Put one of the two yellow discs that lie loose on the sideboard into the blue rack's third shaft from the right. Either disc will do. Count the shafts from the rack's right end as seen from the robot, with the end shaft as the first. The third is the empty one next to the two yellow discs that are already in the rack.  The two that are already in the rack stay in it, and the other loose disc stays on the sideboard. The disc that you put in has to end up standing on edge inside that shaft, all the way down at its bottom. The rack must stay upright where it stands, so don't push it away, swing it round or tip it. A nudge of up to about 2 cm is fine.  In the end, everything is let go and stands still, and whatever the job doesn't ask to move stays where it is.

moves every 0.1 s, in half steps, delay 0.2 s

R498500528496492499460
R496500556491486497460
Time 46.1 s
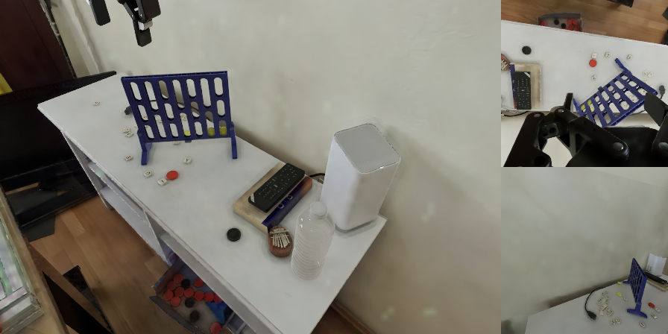C544 R451542364490599514418484555088e356439304

R496500583484478495462
R501500598479474494472
R506500601477474492482
R510500572482482495491
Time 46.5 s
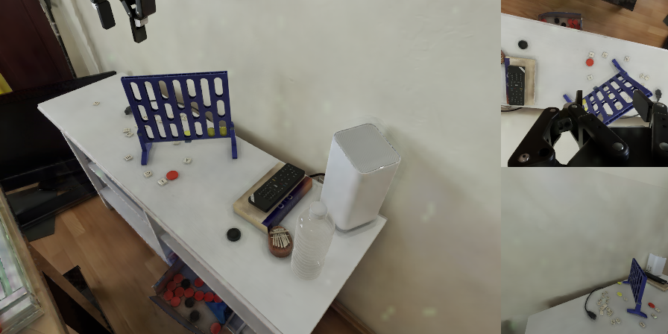C544 R449542371491599511414487549061e358439306

R511500570480482496500
R511500572477478494500
R508498573475478495500
R505498584473474494500
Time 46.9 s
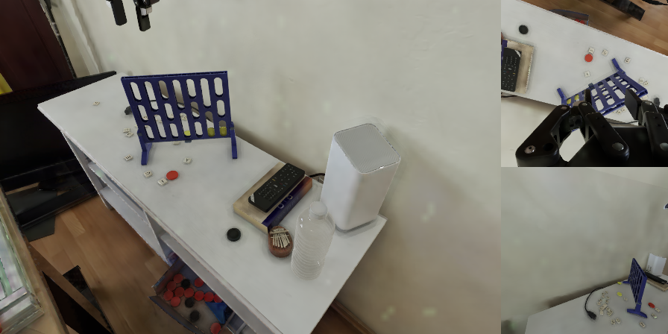C544 R448543385494600501407494537048e364437314

R505500591470470492500
R506500575473474494500
R507504579471472494500
R508506581469470493500
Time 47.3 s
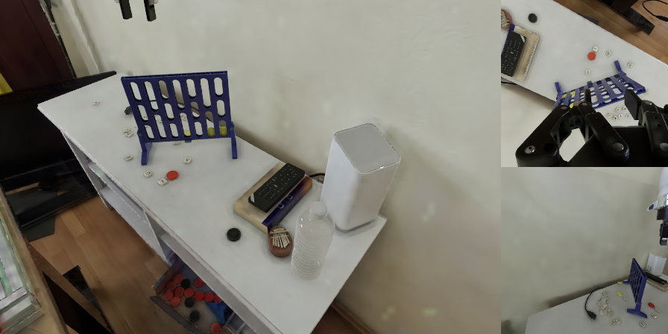C544 R447543398499599489402501522048e369438323

R510504562475478495500
R510508566475474493500
R510510566472470492500
R509514570468464491500
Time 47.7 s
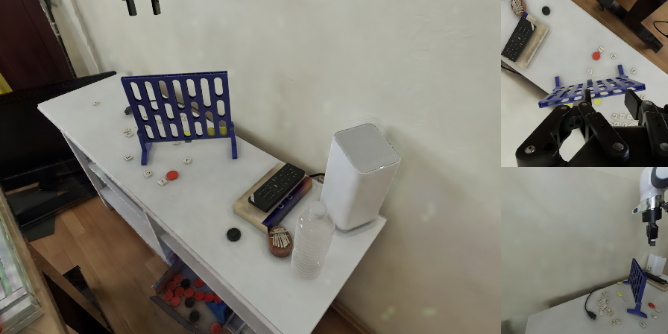C544 R447545408504598478400506507048e374439334

R506520575465458490500
R508528573464456492500
R510534568464456492500
R512540559464456492500
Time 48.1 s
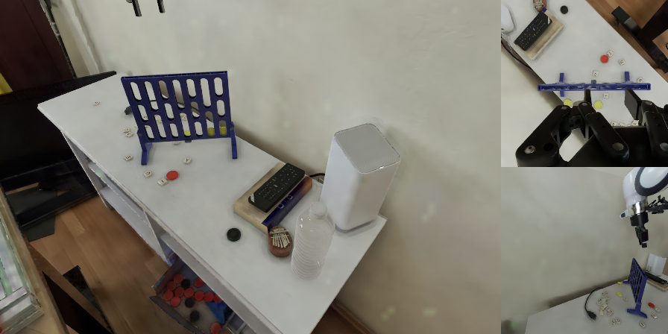C544 R446548418516593466402512486048e378443344

R513544555464456492500
R511550549464456490500
R510556545464456490500
R510564541464456490500
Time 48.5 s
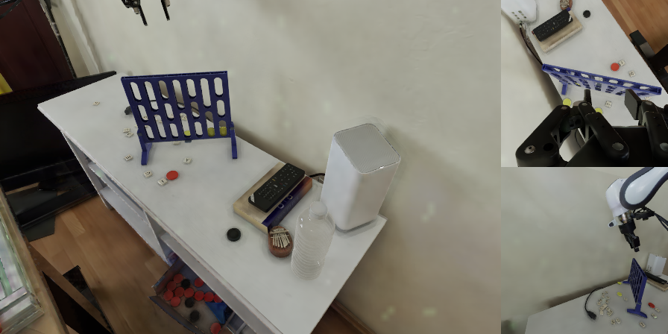C544 R446555425529586457408512463048e381448355

R509570537464456492500
R510578533464456492500
R511584528464456492500
R509562522473468494500
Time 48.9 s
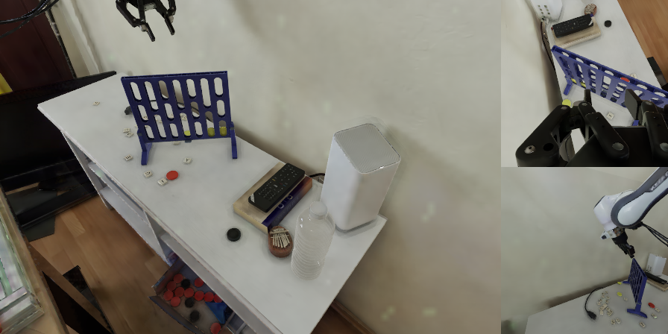C544 R446566430543576452419509442048e382454365

R509566522477472494500
R511570522480472496500
R511566522482474495500
R510580520487480498500
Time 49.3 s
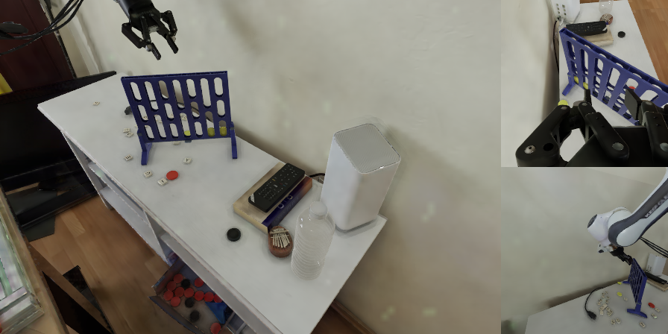C544 R447576432554568450430503429048e383460373

R508588520493488498500
R511596522498494499500
R512574519
R512576519
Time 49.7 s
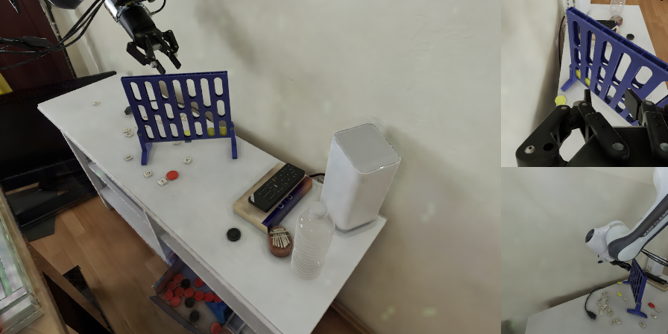C544 R446588432558565450435498424048e384466378

R512580517
R510590518
R509574516
R509580516
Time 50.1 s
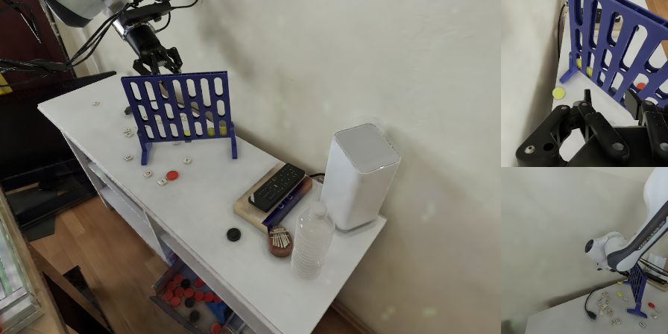C544 R447600433557565450436498424048e386473383

R509584516
R512594517
R511576515
R511582515
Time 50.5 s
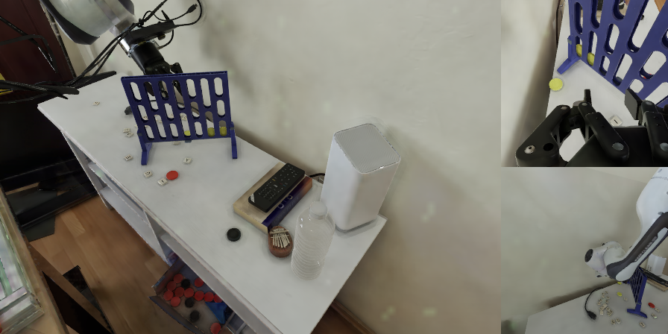C544 R446610433557565450436498424048e387480387

R511580515
R509578516
R511572515
R510556514
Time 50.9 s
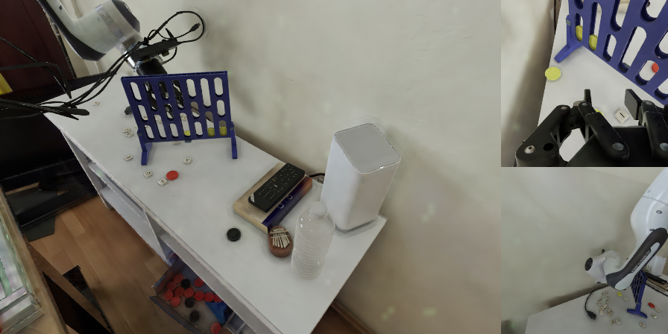C544 R446622433557565449435498424048e388488391

R511546515
R511538515
R508534514
R508530512
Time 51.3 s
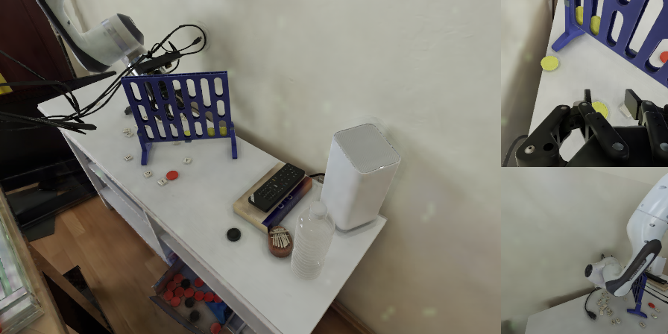C544 R447630433557564449435497424048e388494393

R508528512
R507528510
R509528510
R509526510
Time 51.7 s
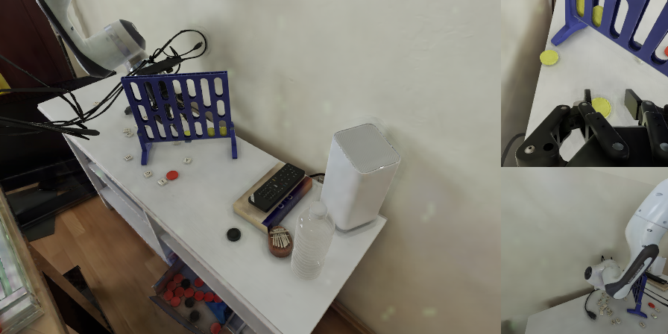C544 R447633434557564449435498424048e388497394

R509520510
R507514510
R507510510
R507508510
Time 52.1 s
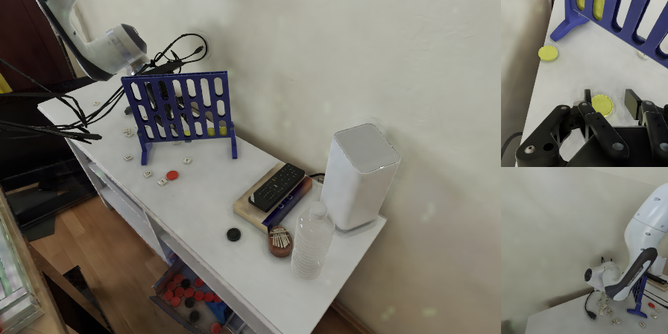C544 R447635433557564449435498424048e388499395

R507506508
R504504505
R502502501
hold
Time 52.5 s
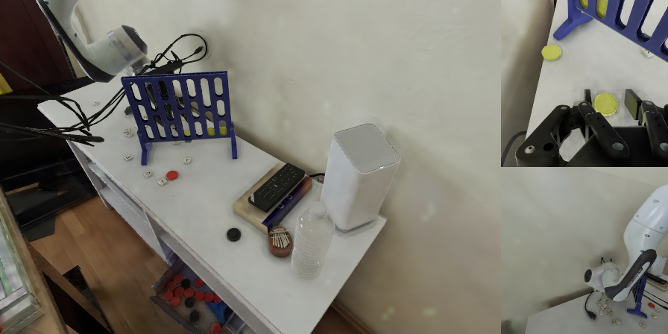C544 R448636435559564450436500423048e388501395

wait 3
R501504496
R502510493
R502510493
R500516494
R501518496
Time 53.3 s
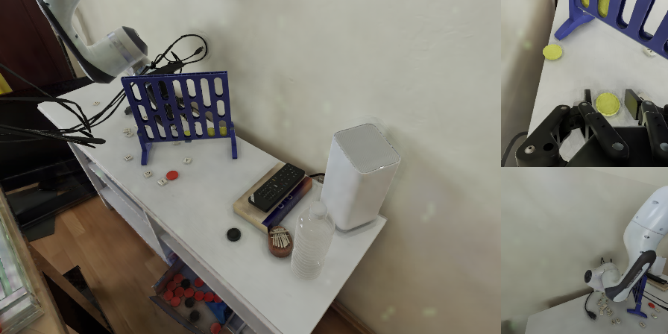C544 R448637435559564451436500423048e388501395

R501516498
R502512499
R502508499
R501504502
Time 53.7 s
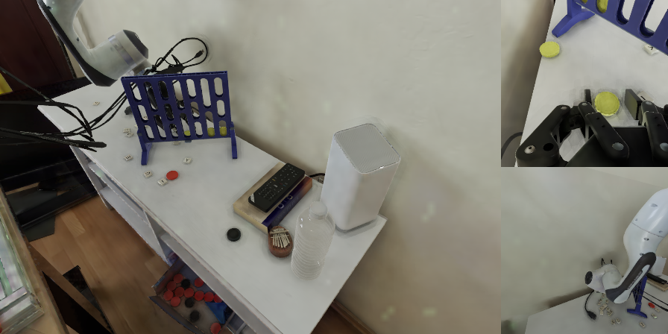C544 R448639434559564451436500423048e388503396

hold
hold
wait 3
R499502498501500502460
R499502498501500502460
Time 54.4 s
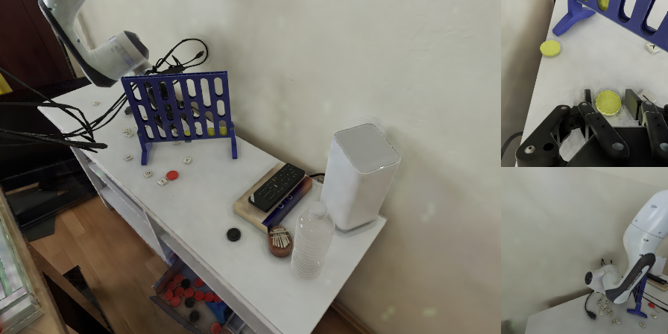C544 R448639434559564451436500423048e388503396

R499502498501500502460
R497504497501500502465
R497504497501500502470
R497504497501500502470
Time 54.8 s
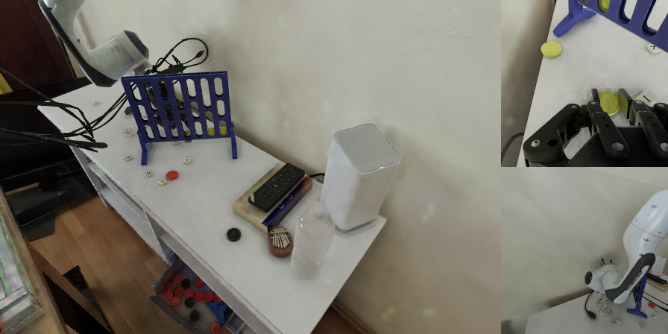C544 R448639434559564451436500423031e388503396

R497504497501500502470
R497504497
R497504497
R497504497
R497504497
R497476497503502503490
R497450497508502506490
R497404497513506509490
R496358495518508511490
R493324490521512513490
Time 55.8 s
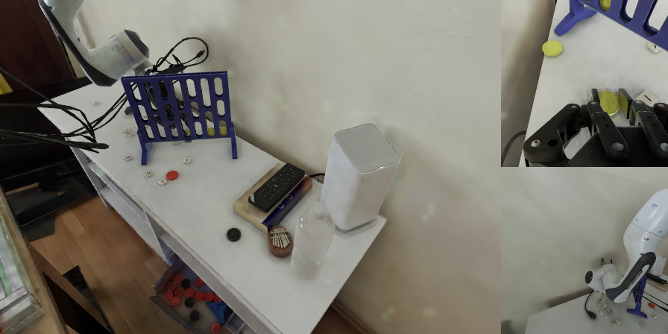C544 R449638435558566453436502423031e389499394

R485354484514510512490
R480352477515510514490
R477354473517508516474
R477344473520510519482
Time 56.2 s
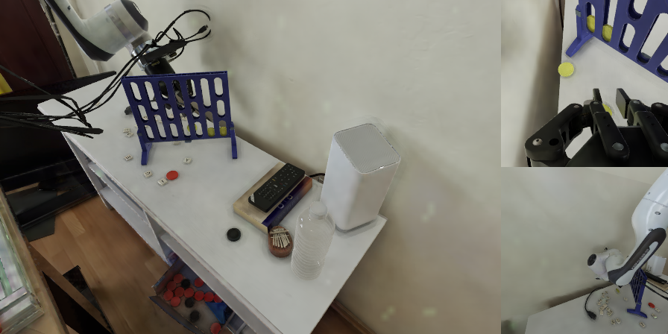C544 R451620437554572457432507427022e390485388

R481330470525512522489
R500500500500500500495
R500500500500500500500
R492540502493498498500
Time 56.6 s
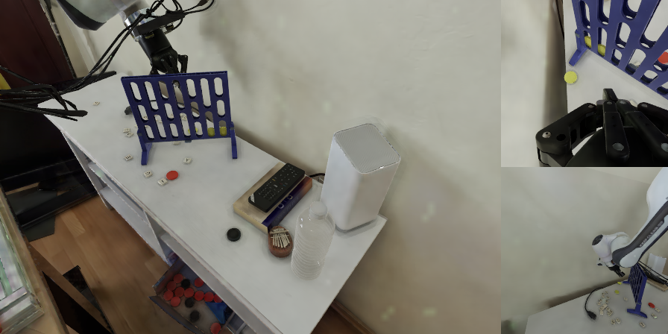C544 R451602438547580463428511432000e390471380

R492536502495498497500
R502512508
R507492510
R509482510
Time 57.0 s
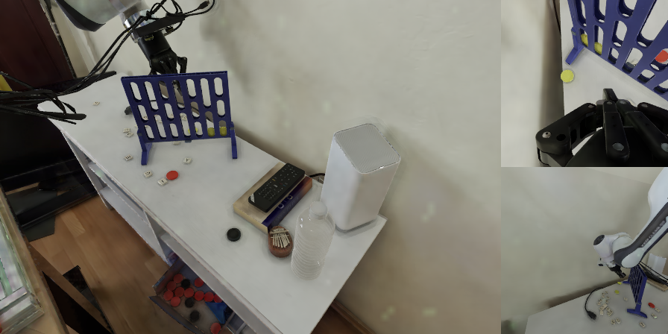C544 R449607436546580463428509431000e391471379

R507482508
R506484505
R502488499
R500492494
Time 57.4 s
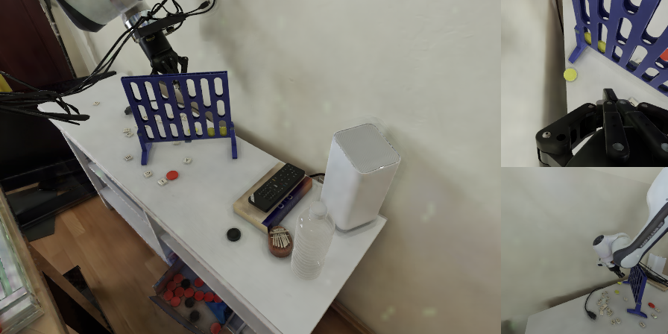C544 R450605438547580464428511431000e391471380

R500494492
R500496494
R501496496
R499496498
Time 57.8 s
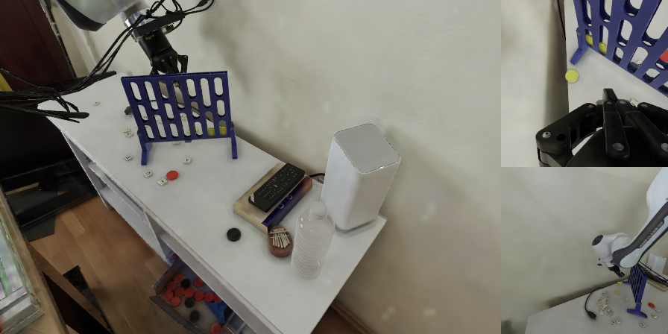C544 R450605438548579463428511431000e390471380

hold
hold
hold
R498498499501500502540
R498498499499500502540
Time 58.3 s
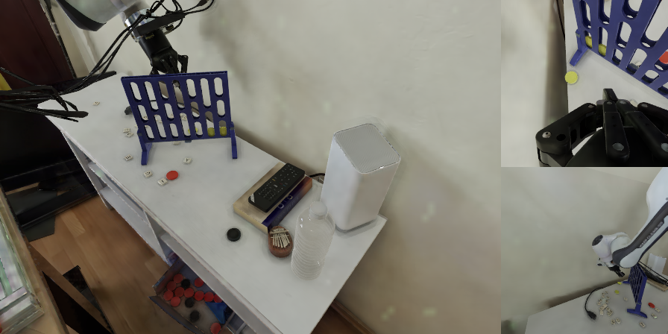C544 R451605438548579462428511431000e390471380

R498500499499500502540
R498500499499500502540
R498502499501500502540
R498502499501500502540
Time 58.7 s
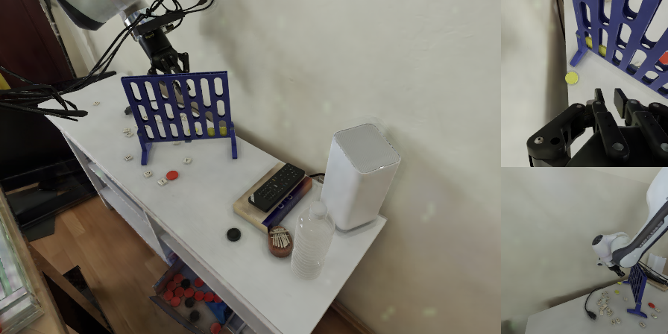C544 R451604438548579462428511431030e390471380

R498502499501500502531
R498502499501500502522
R498502499501500502513
hold
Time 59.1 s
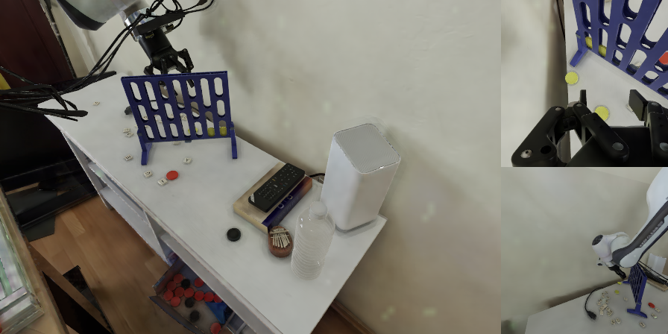C544 R451604438548579462428511431067e390471380

hold
hold
hold
hold
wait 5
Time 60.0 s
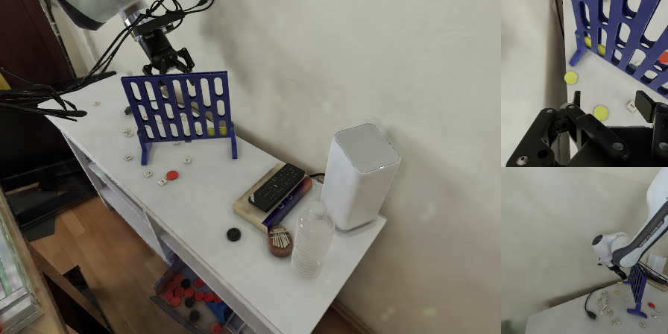C544 R451604437548579462428511432071e390471380

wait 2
R502500506495492497477
R502502508488484495477
R505512511480474489480
R510524512472466483490
R511554509469464480500
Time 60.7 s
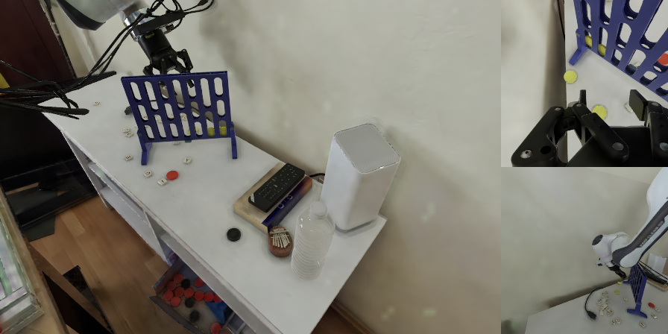C544 R450604438549579463432508427049e390472381

R513580509466464479500
R517584509471470480500
R523592514480480481500
R526588517487488485500
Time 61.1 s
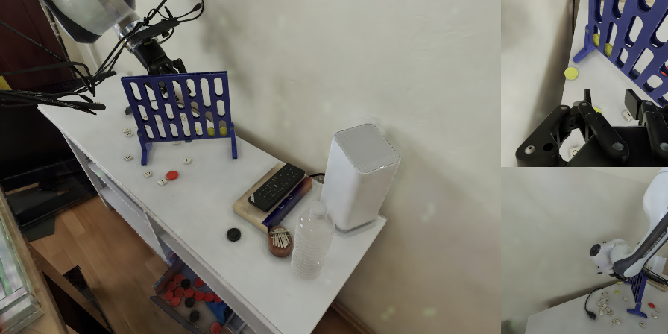C544 R449611437558572462444502417048e388476384

R529580520493494485500
R528570523496496487500
R526554523498498488500
R522546525500498487500
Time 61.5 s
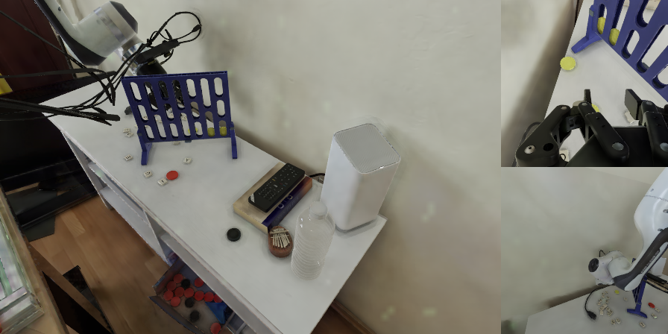C544 R449624436562568461449497414048e388486390

R522540523502498487500
R519536521502498487500
R518534519502498487500
R518532519503498489500
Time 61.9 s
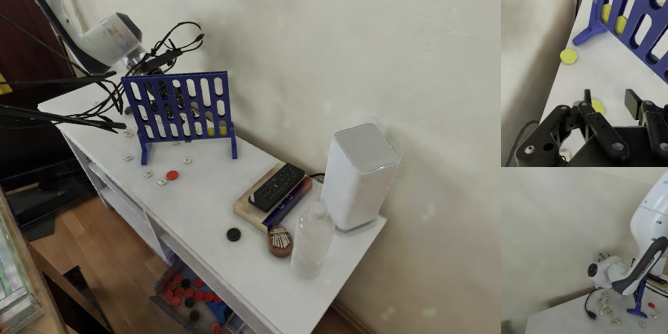C544 R449629437562567460449496414048e388491392

R518532519503498489500
R518532519503498489500
R518532518505498488500
R518526518505498488500
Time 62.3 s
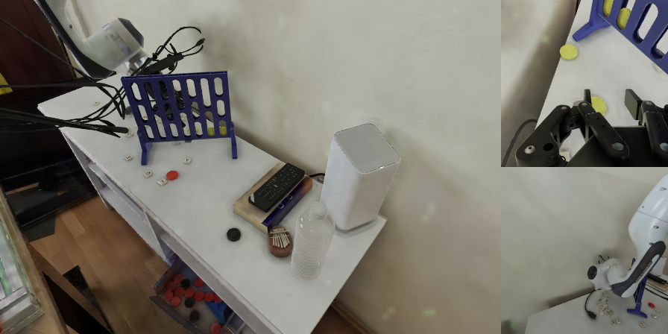C544 R449632437562567460449496414048e388494393

R518520518505498488500
R518514518503498489500
R516512518503496489500
R516512518503496489500
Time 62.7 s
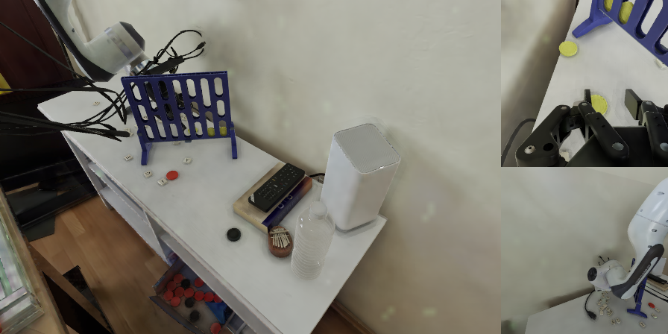C544 R450634437562567460449496414048e388496394

R513512515503498491500
R507510510502498493500
R506506505
R503500503
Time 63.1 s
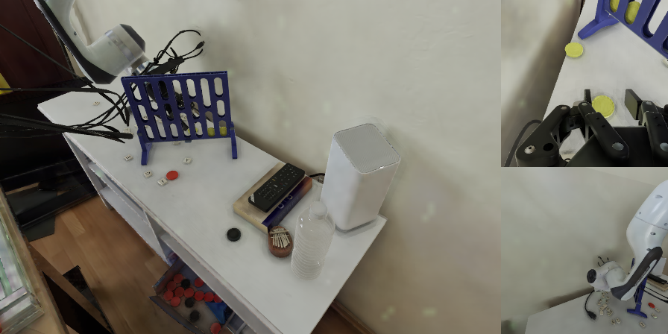C544 R451635439566565462450499413048e387497394

R502498499
R501496498
R499496498
R499496496
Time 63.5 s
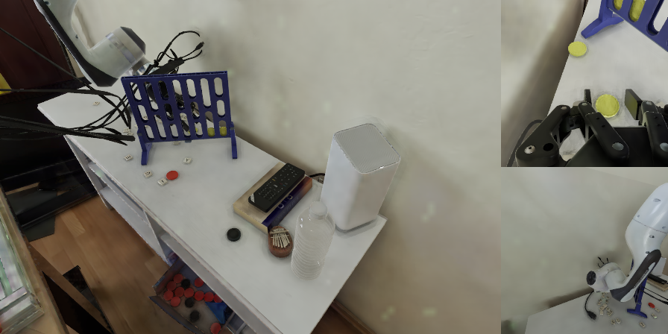C544 R452636440567564462451500413048e387499395

R497496497
R497496497
R497496497
R497496497
R497496497
R497496497
R497498497
R497498497
R497498497
R497498497
R497500497
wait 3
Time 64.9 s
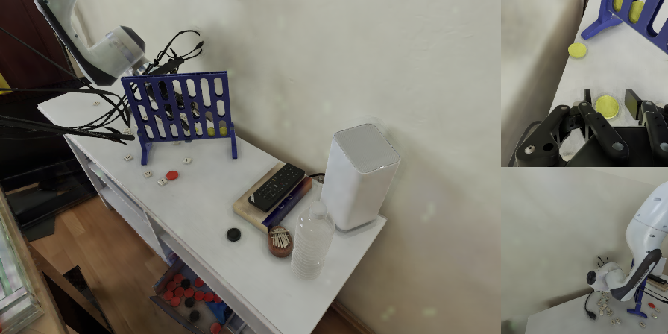C544 R452635439567564462451500413048e387498395

R499508498
R501512498
R501516496500502500500
R499522498
R500526500
R501532502
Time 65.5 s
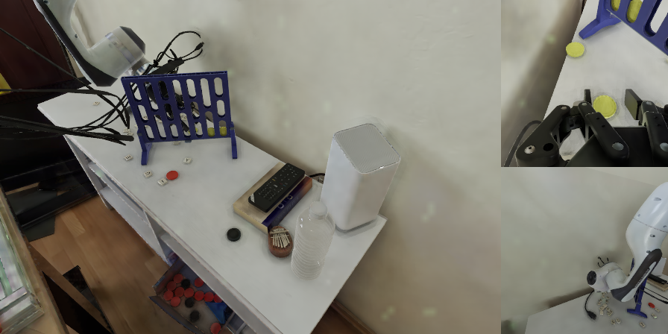C544 R451636439566564462450499413048e387498395

R501530504
R502526506
R504520507
R505518509
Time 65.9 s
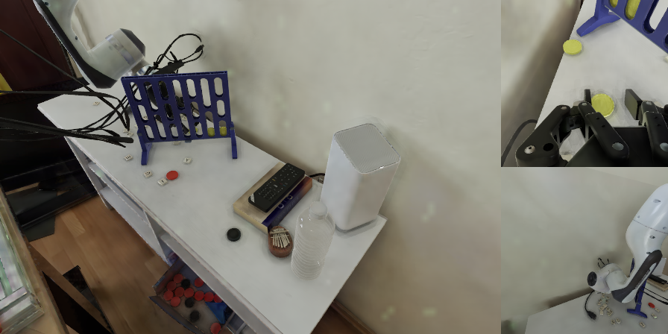C544 R451637438566564461451499413048e387499395

R505518509
R505516509
R504514507
R504508505
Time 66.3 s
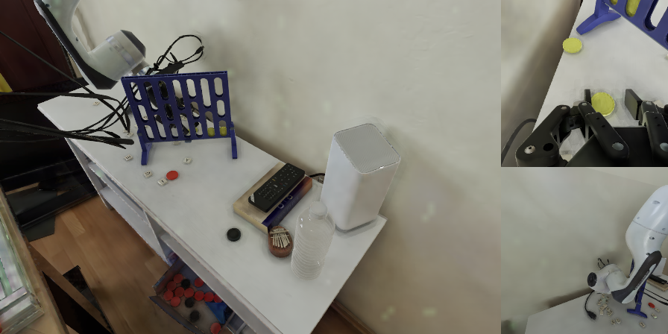C544 R451638438566565461450499413048e387500395

R503502503
hold
hold
R499502496
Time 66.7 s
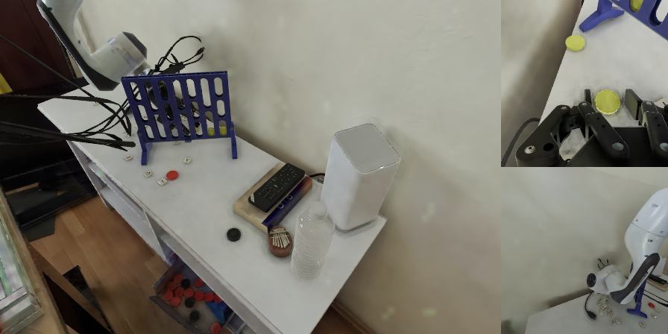C544 R452639439566564462450500413048e387502396

R499502496
R499502496
R499502496
R499502496
R499502496
R499502496
R499502496
R499500496
R501500496
R501500496498500501460
R501500496498500501460
R499500496498500501460
R497502497499500502465
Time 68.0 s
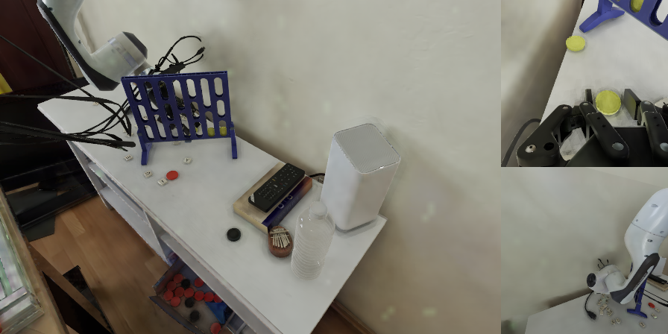C544 R452639439566564462450500414041e387502396

R496498499499500502470
R496498499499500502470
R496498499499500502470
R496498499
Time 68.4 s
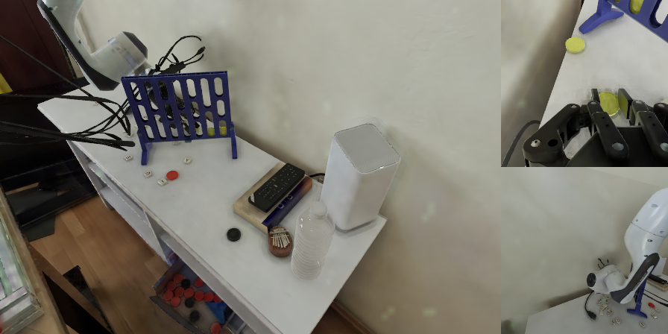C544 R452639439566564461449500414031e387501395

R496498499
R496498499
R496498499
R496498499
R496498499
R496498499
R496498499
R496498499
R498498499
R498498499
R496498499
R496470499503500503490
R496442499506502506490
R498396499511506509490
R498352499517508514490
R499320496522510516490
R495354489519506513490
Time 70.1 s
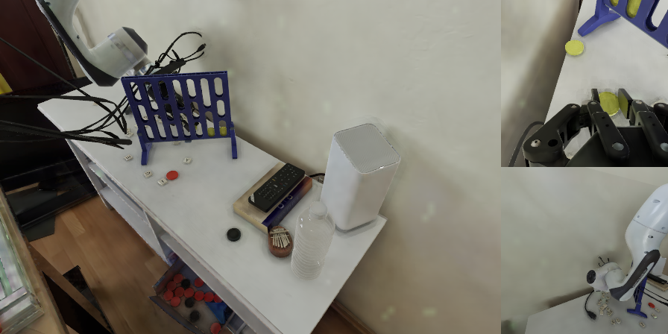C544 R452633440563567461446502416031e388495393

R490352482519506513490
R485354477522508516490
R483342478525510520490
R489326476532512522490
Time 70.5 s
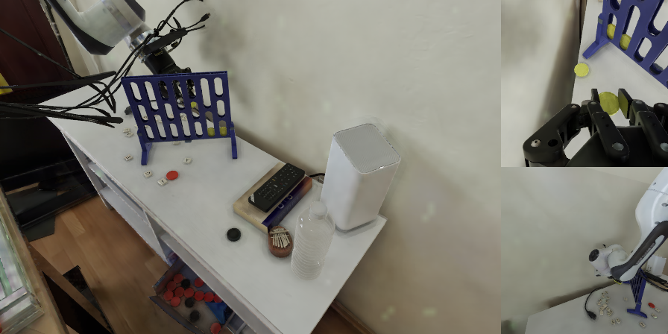C544 R453613441557574465441507419031e389478385

R491362476524508516490
R491360471526510515490
R488368468531512518490
R486360469536516522490
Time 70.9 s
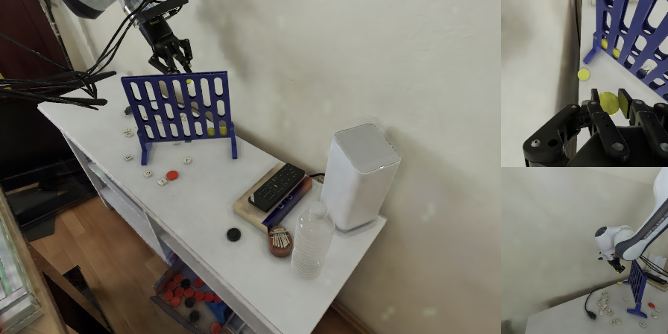C544 R454595441548583471435511425031e389465374

R495360462541518525490
R497366455543518525490
R499386448542518523490
R498406444542518523490
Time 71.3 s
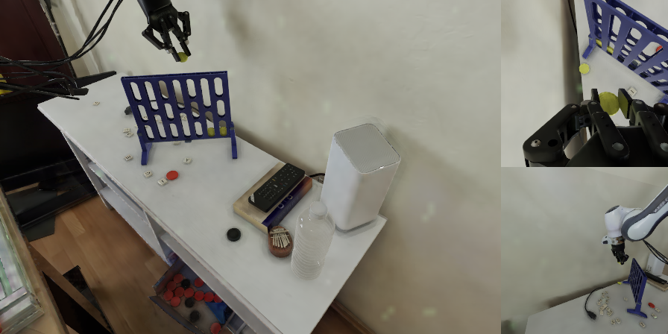C544 R454575440533593484425516436031e387452360

R496426440542518523490
R496440440542518523490
R500456437542520521490
R499466435542520521490
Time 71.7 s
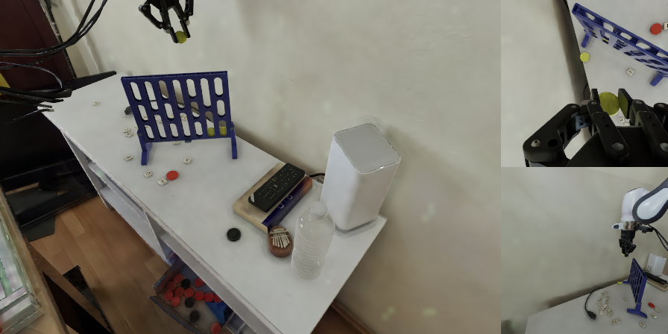C544 R456564434519598503415518450031e384445347

R501478435542520521490
R503486434542520521490
R505496434539520519490
R507504435539518519490
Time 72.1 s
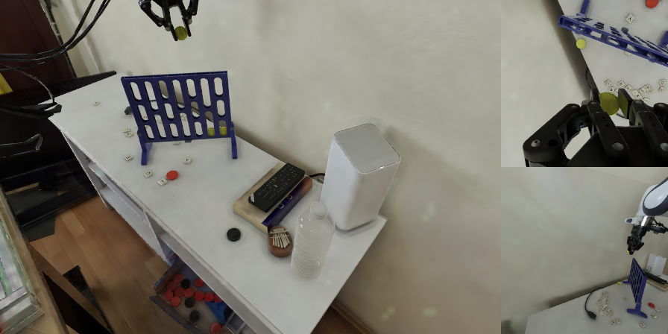C544 R458562427507597523408515465031e382442339

R505514440539518519490
R505522446539518519490
R500514460526512511490
R499518471522510510490
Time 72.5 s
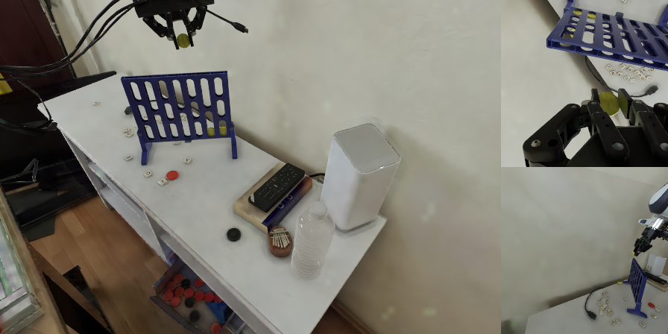C544 R461566420499590544403509479031e382441337

R495520483520508511490
R492524488522506510490
R493524485518504511490
R494520487515502508490
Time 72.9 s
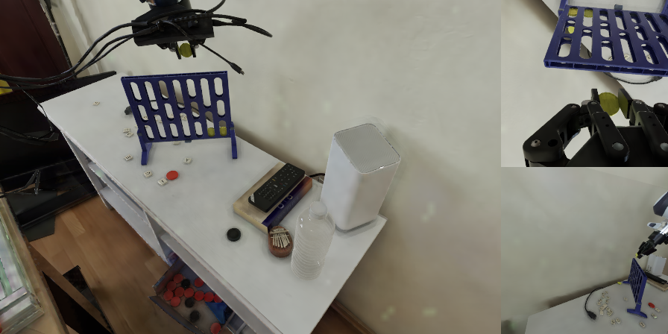C544 R462569416498584554401505488031e384442336

R494514494512500507490
R493510498512500507490
R492508500512500507490
R494508500512500507490
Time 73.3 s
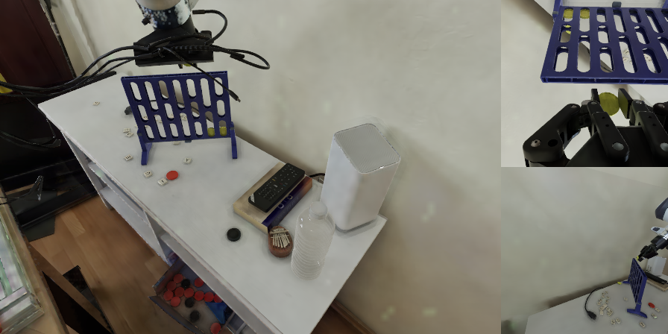C544 R462574415497580560400502492031e387443338

R496504499510498505490
R496498499507496502490
R496492501504496501490
R497488505504496501490
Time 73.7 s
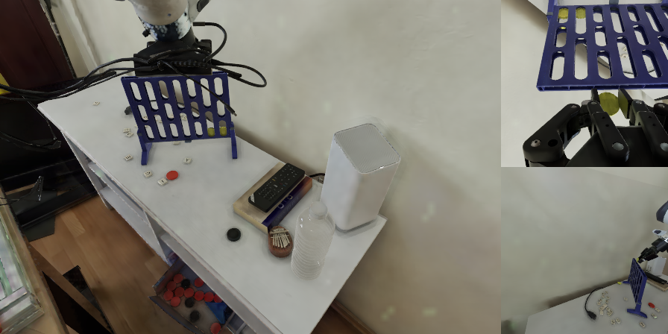C544 R461576414496578562400499494031e389444338

R497488505504496501490
R497488505504496499490
R499488502
R500490500
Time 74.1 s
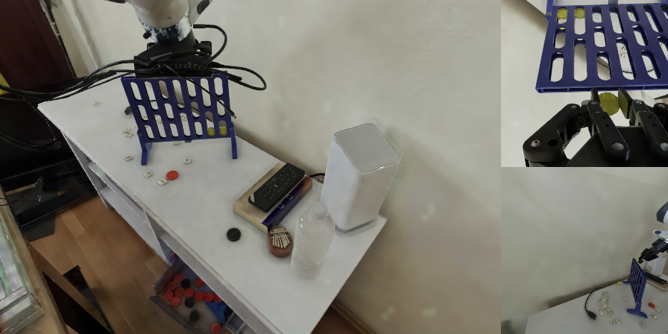C544 R461576415495577563400499494031e389444338

R498492499
R498494499
R498494499
R498496499
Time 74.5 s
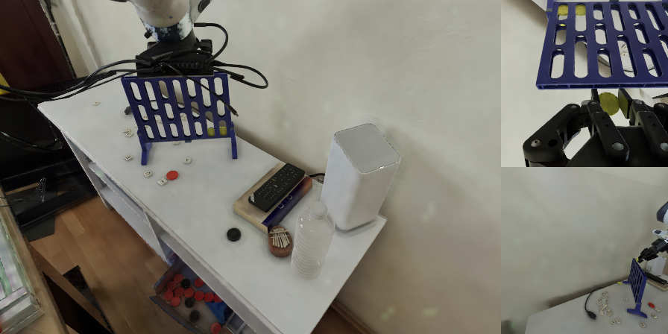C544 R461576415495577564400500493031e389444338

R497496497
R495500497
R495500497
R495502497
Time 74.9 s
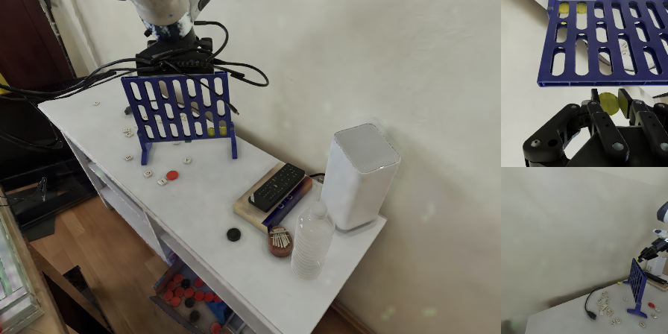C544 R462575415495577564400500493031e389444338

R495502497
R497502497
hold
hold
hold
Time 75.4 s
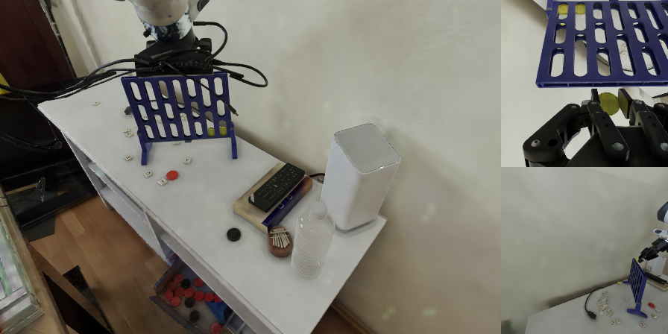C544 R461575415495577564400500493031e389444338

hold
R500506500
R499512498
R499514498
R499518498
R502522499
R504524501
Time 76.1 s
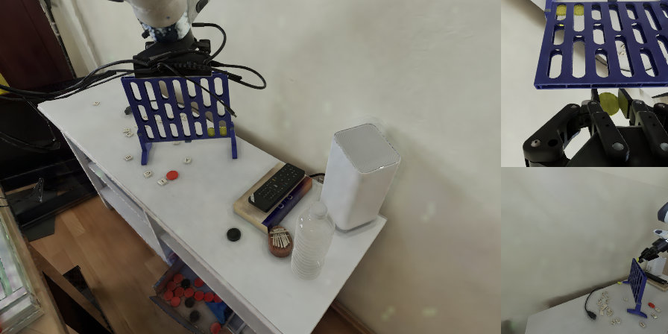C544 R460576414495577564400499493031e389444338

R507522502
R507520502
R507518502
R509516503
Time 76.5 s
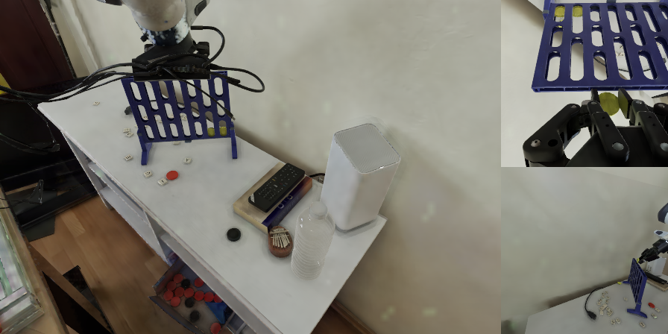C544 R460577414495576564400499493031e389444338

R509514503
R509514503
R509514503
R509510503
R511506503
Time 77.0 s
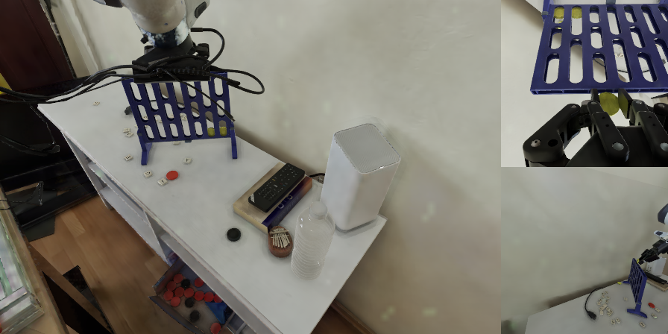C544 R459578414495576564400499493031e390444338

R509502503
R507500502
hold
hold
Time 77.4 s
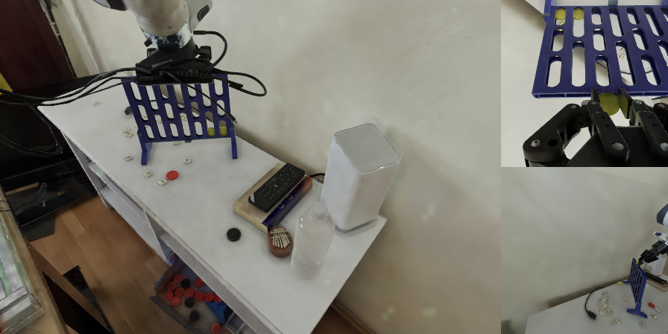C544 R461579414495577564400499493031e391445339

hold
hold
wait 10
R498500499501500502523
R498500499501500502523
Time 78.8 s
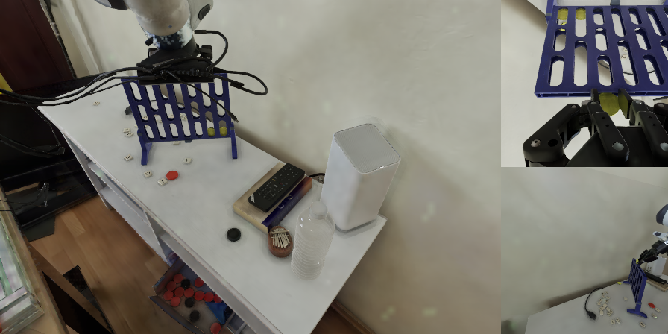C544 R461579414495577564400500493031e391445339

R498500499501500502523
R498500499501500502515
R498498499500500500506
hold
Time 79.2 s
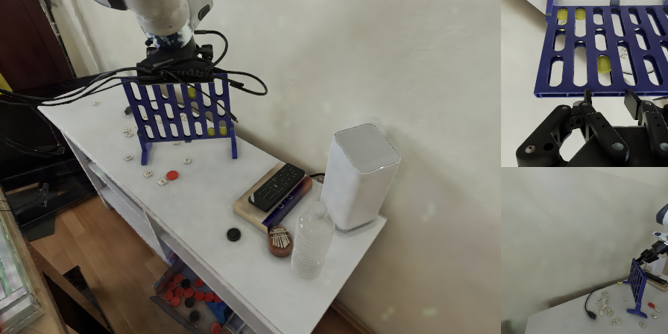C544 R461579414495577564400500493050e391445339

hold
hold
hold
hold
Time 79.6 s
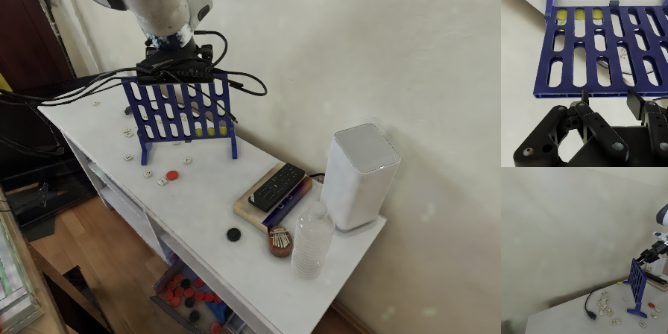C544 R461579414495577564400500493053e391445339

hold
hold
R501480477500500500518
R504462453500500500518
R506444429500500500533
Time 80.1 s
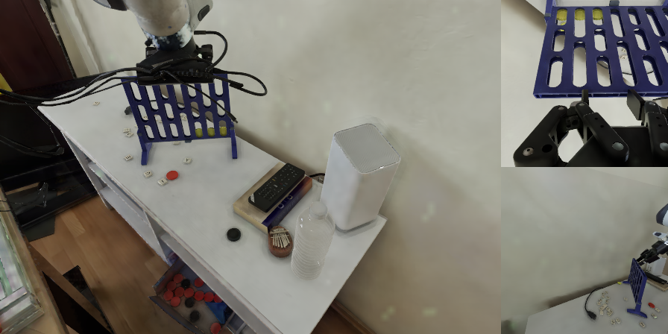C544 R461579414495577564400500493055e390444338

R503432415501500502524
R497444436501500504515
R490462459502500506506
R485482484
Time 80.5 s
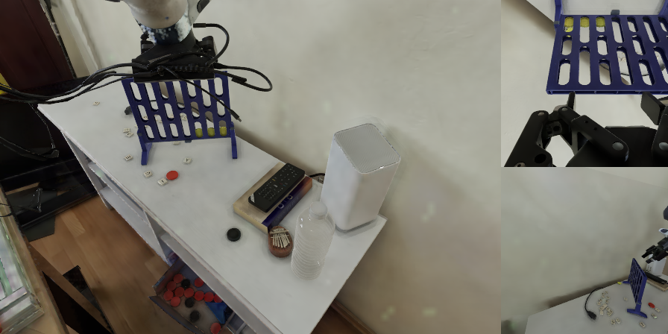C544 R464572404497577564400502493089e386442334

R486496494500498506500
R489502497499498504500
R493502498
R496500499
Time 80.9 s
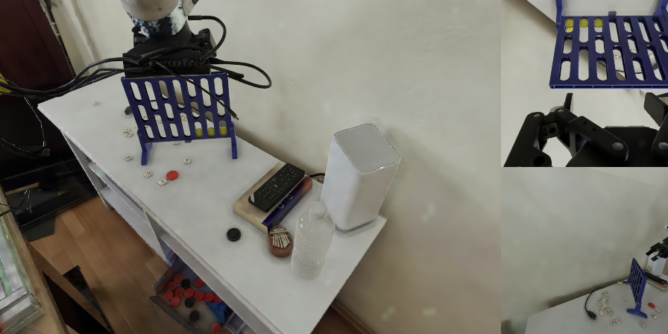C544 R462569403497576564400501494089e383441331

hold
hold
hold
hold
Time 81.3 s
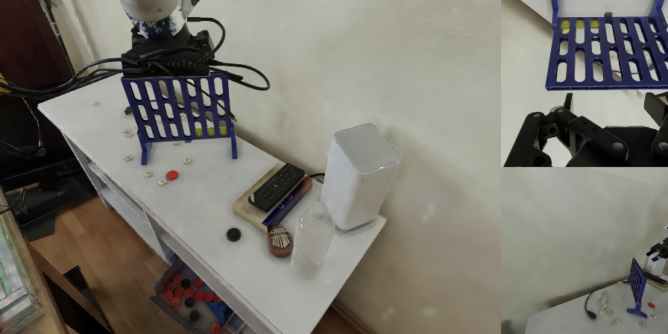C544 R461570402495577564400500493089e383441331

hold
hold
hold
hold
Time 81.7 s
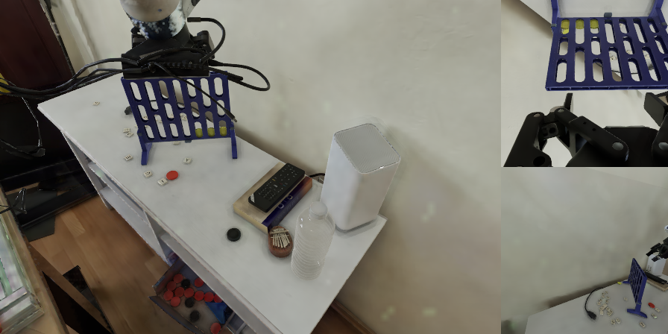C544 R461570402495577564400500493089e383441331

hold
hold
hold
hold
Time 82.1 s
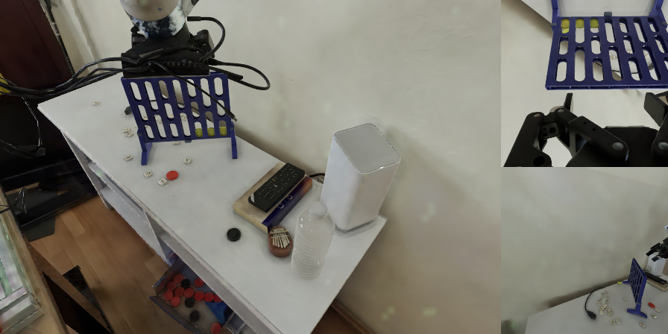C544 R461570402495577564400500493089e383441331

hold
hold
hold
hold
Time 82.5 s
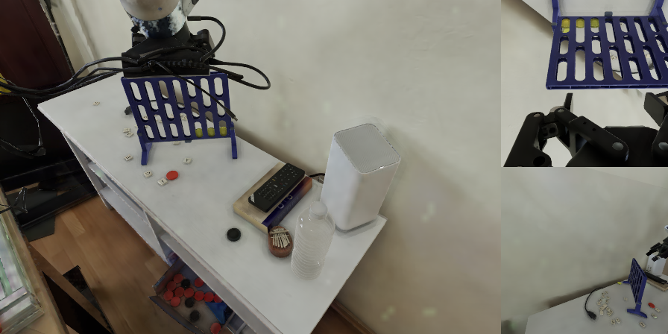C544 R462569402495577564400500493089e383441331

hold
hold
hold
hold
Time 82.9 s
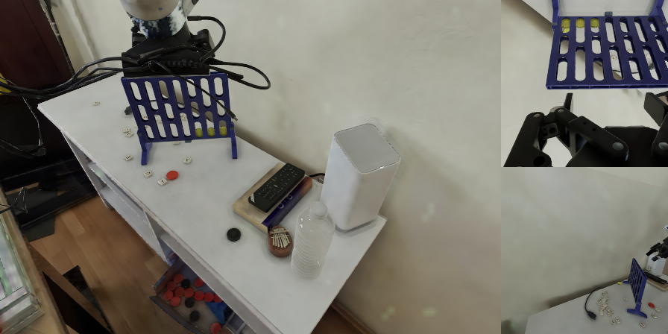C544 R462569402495577564400500493089e383441331

done
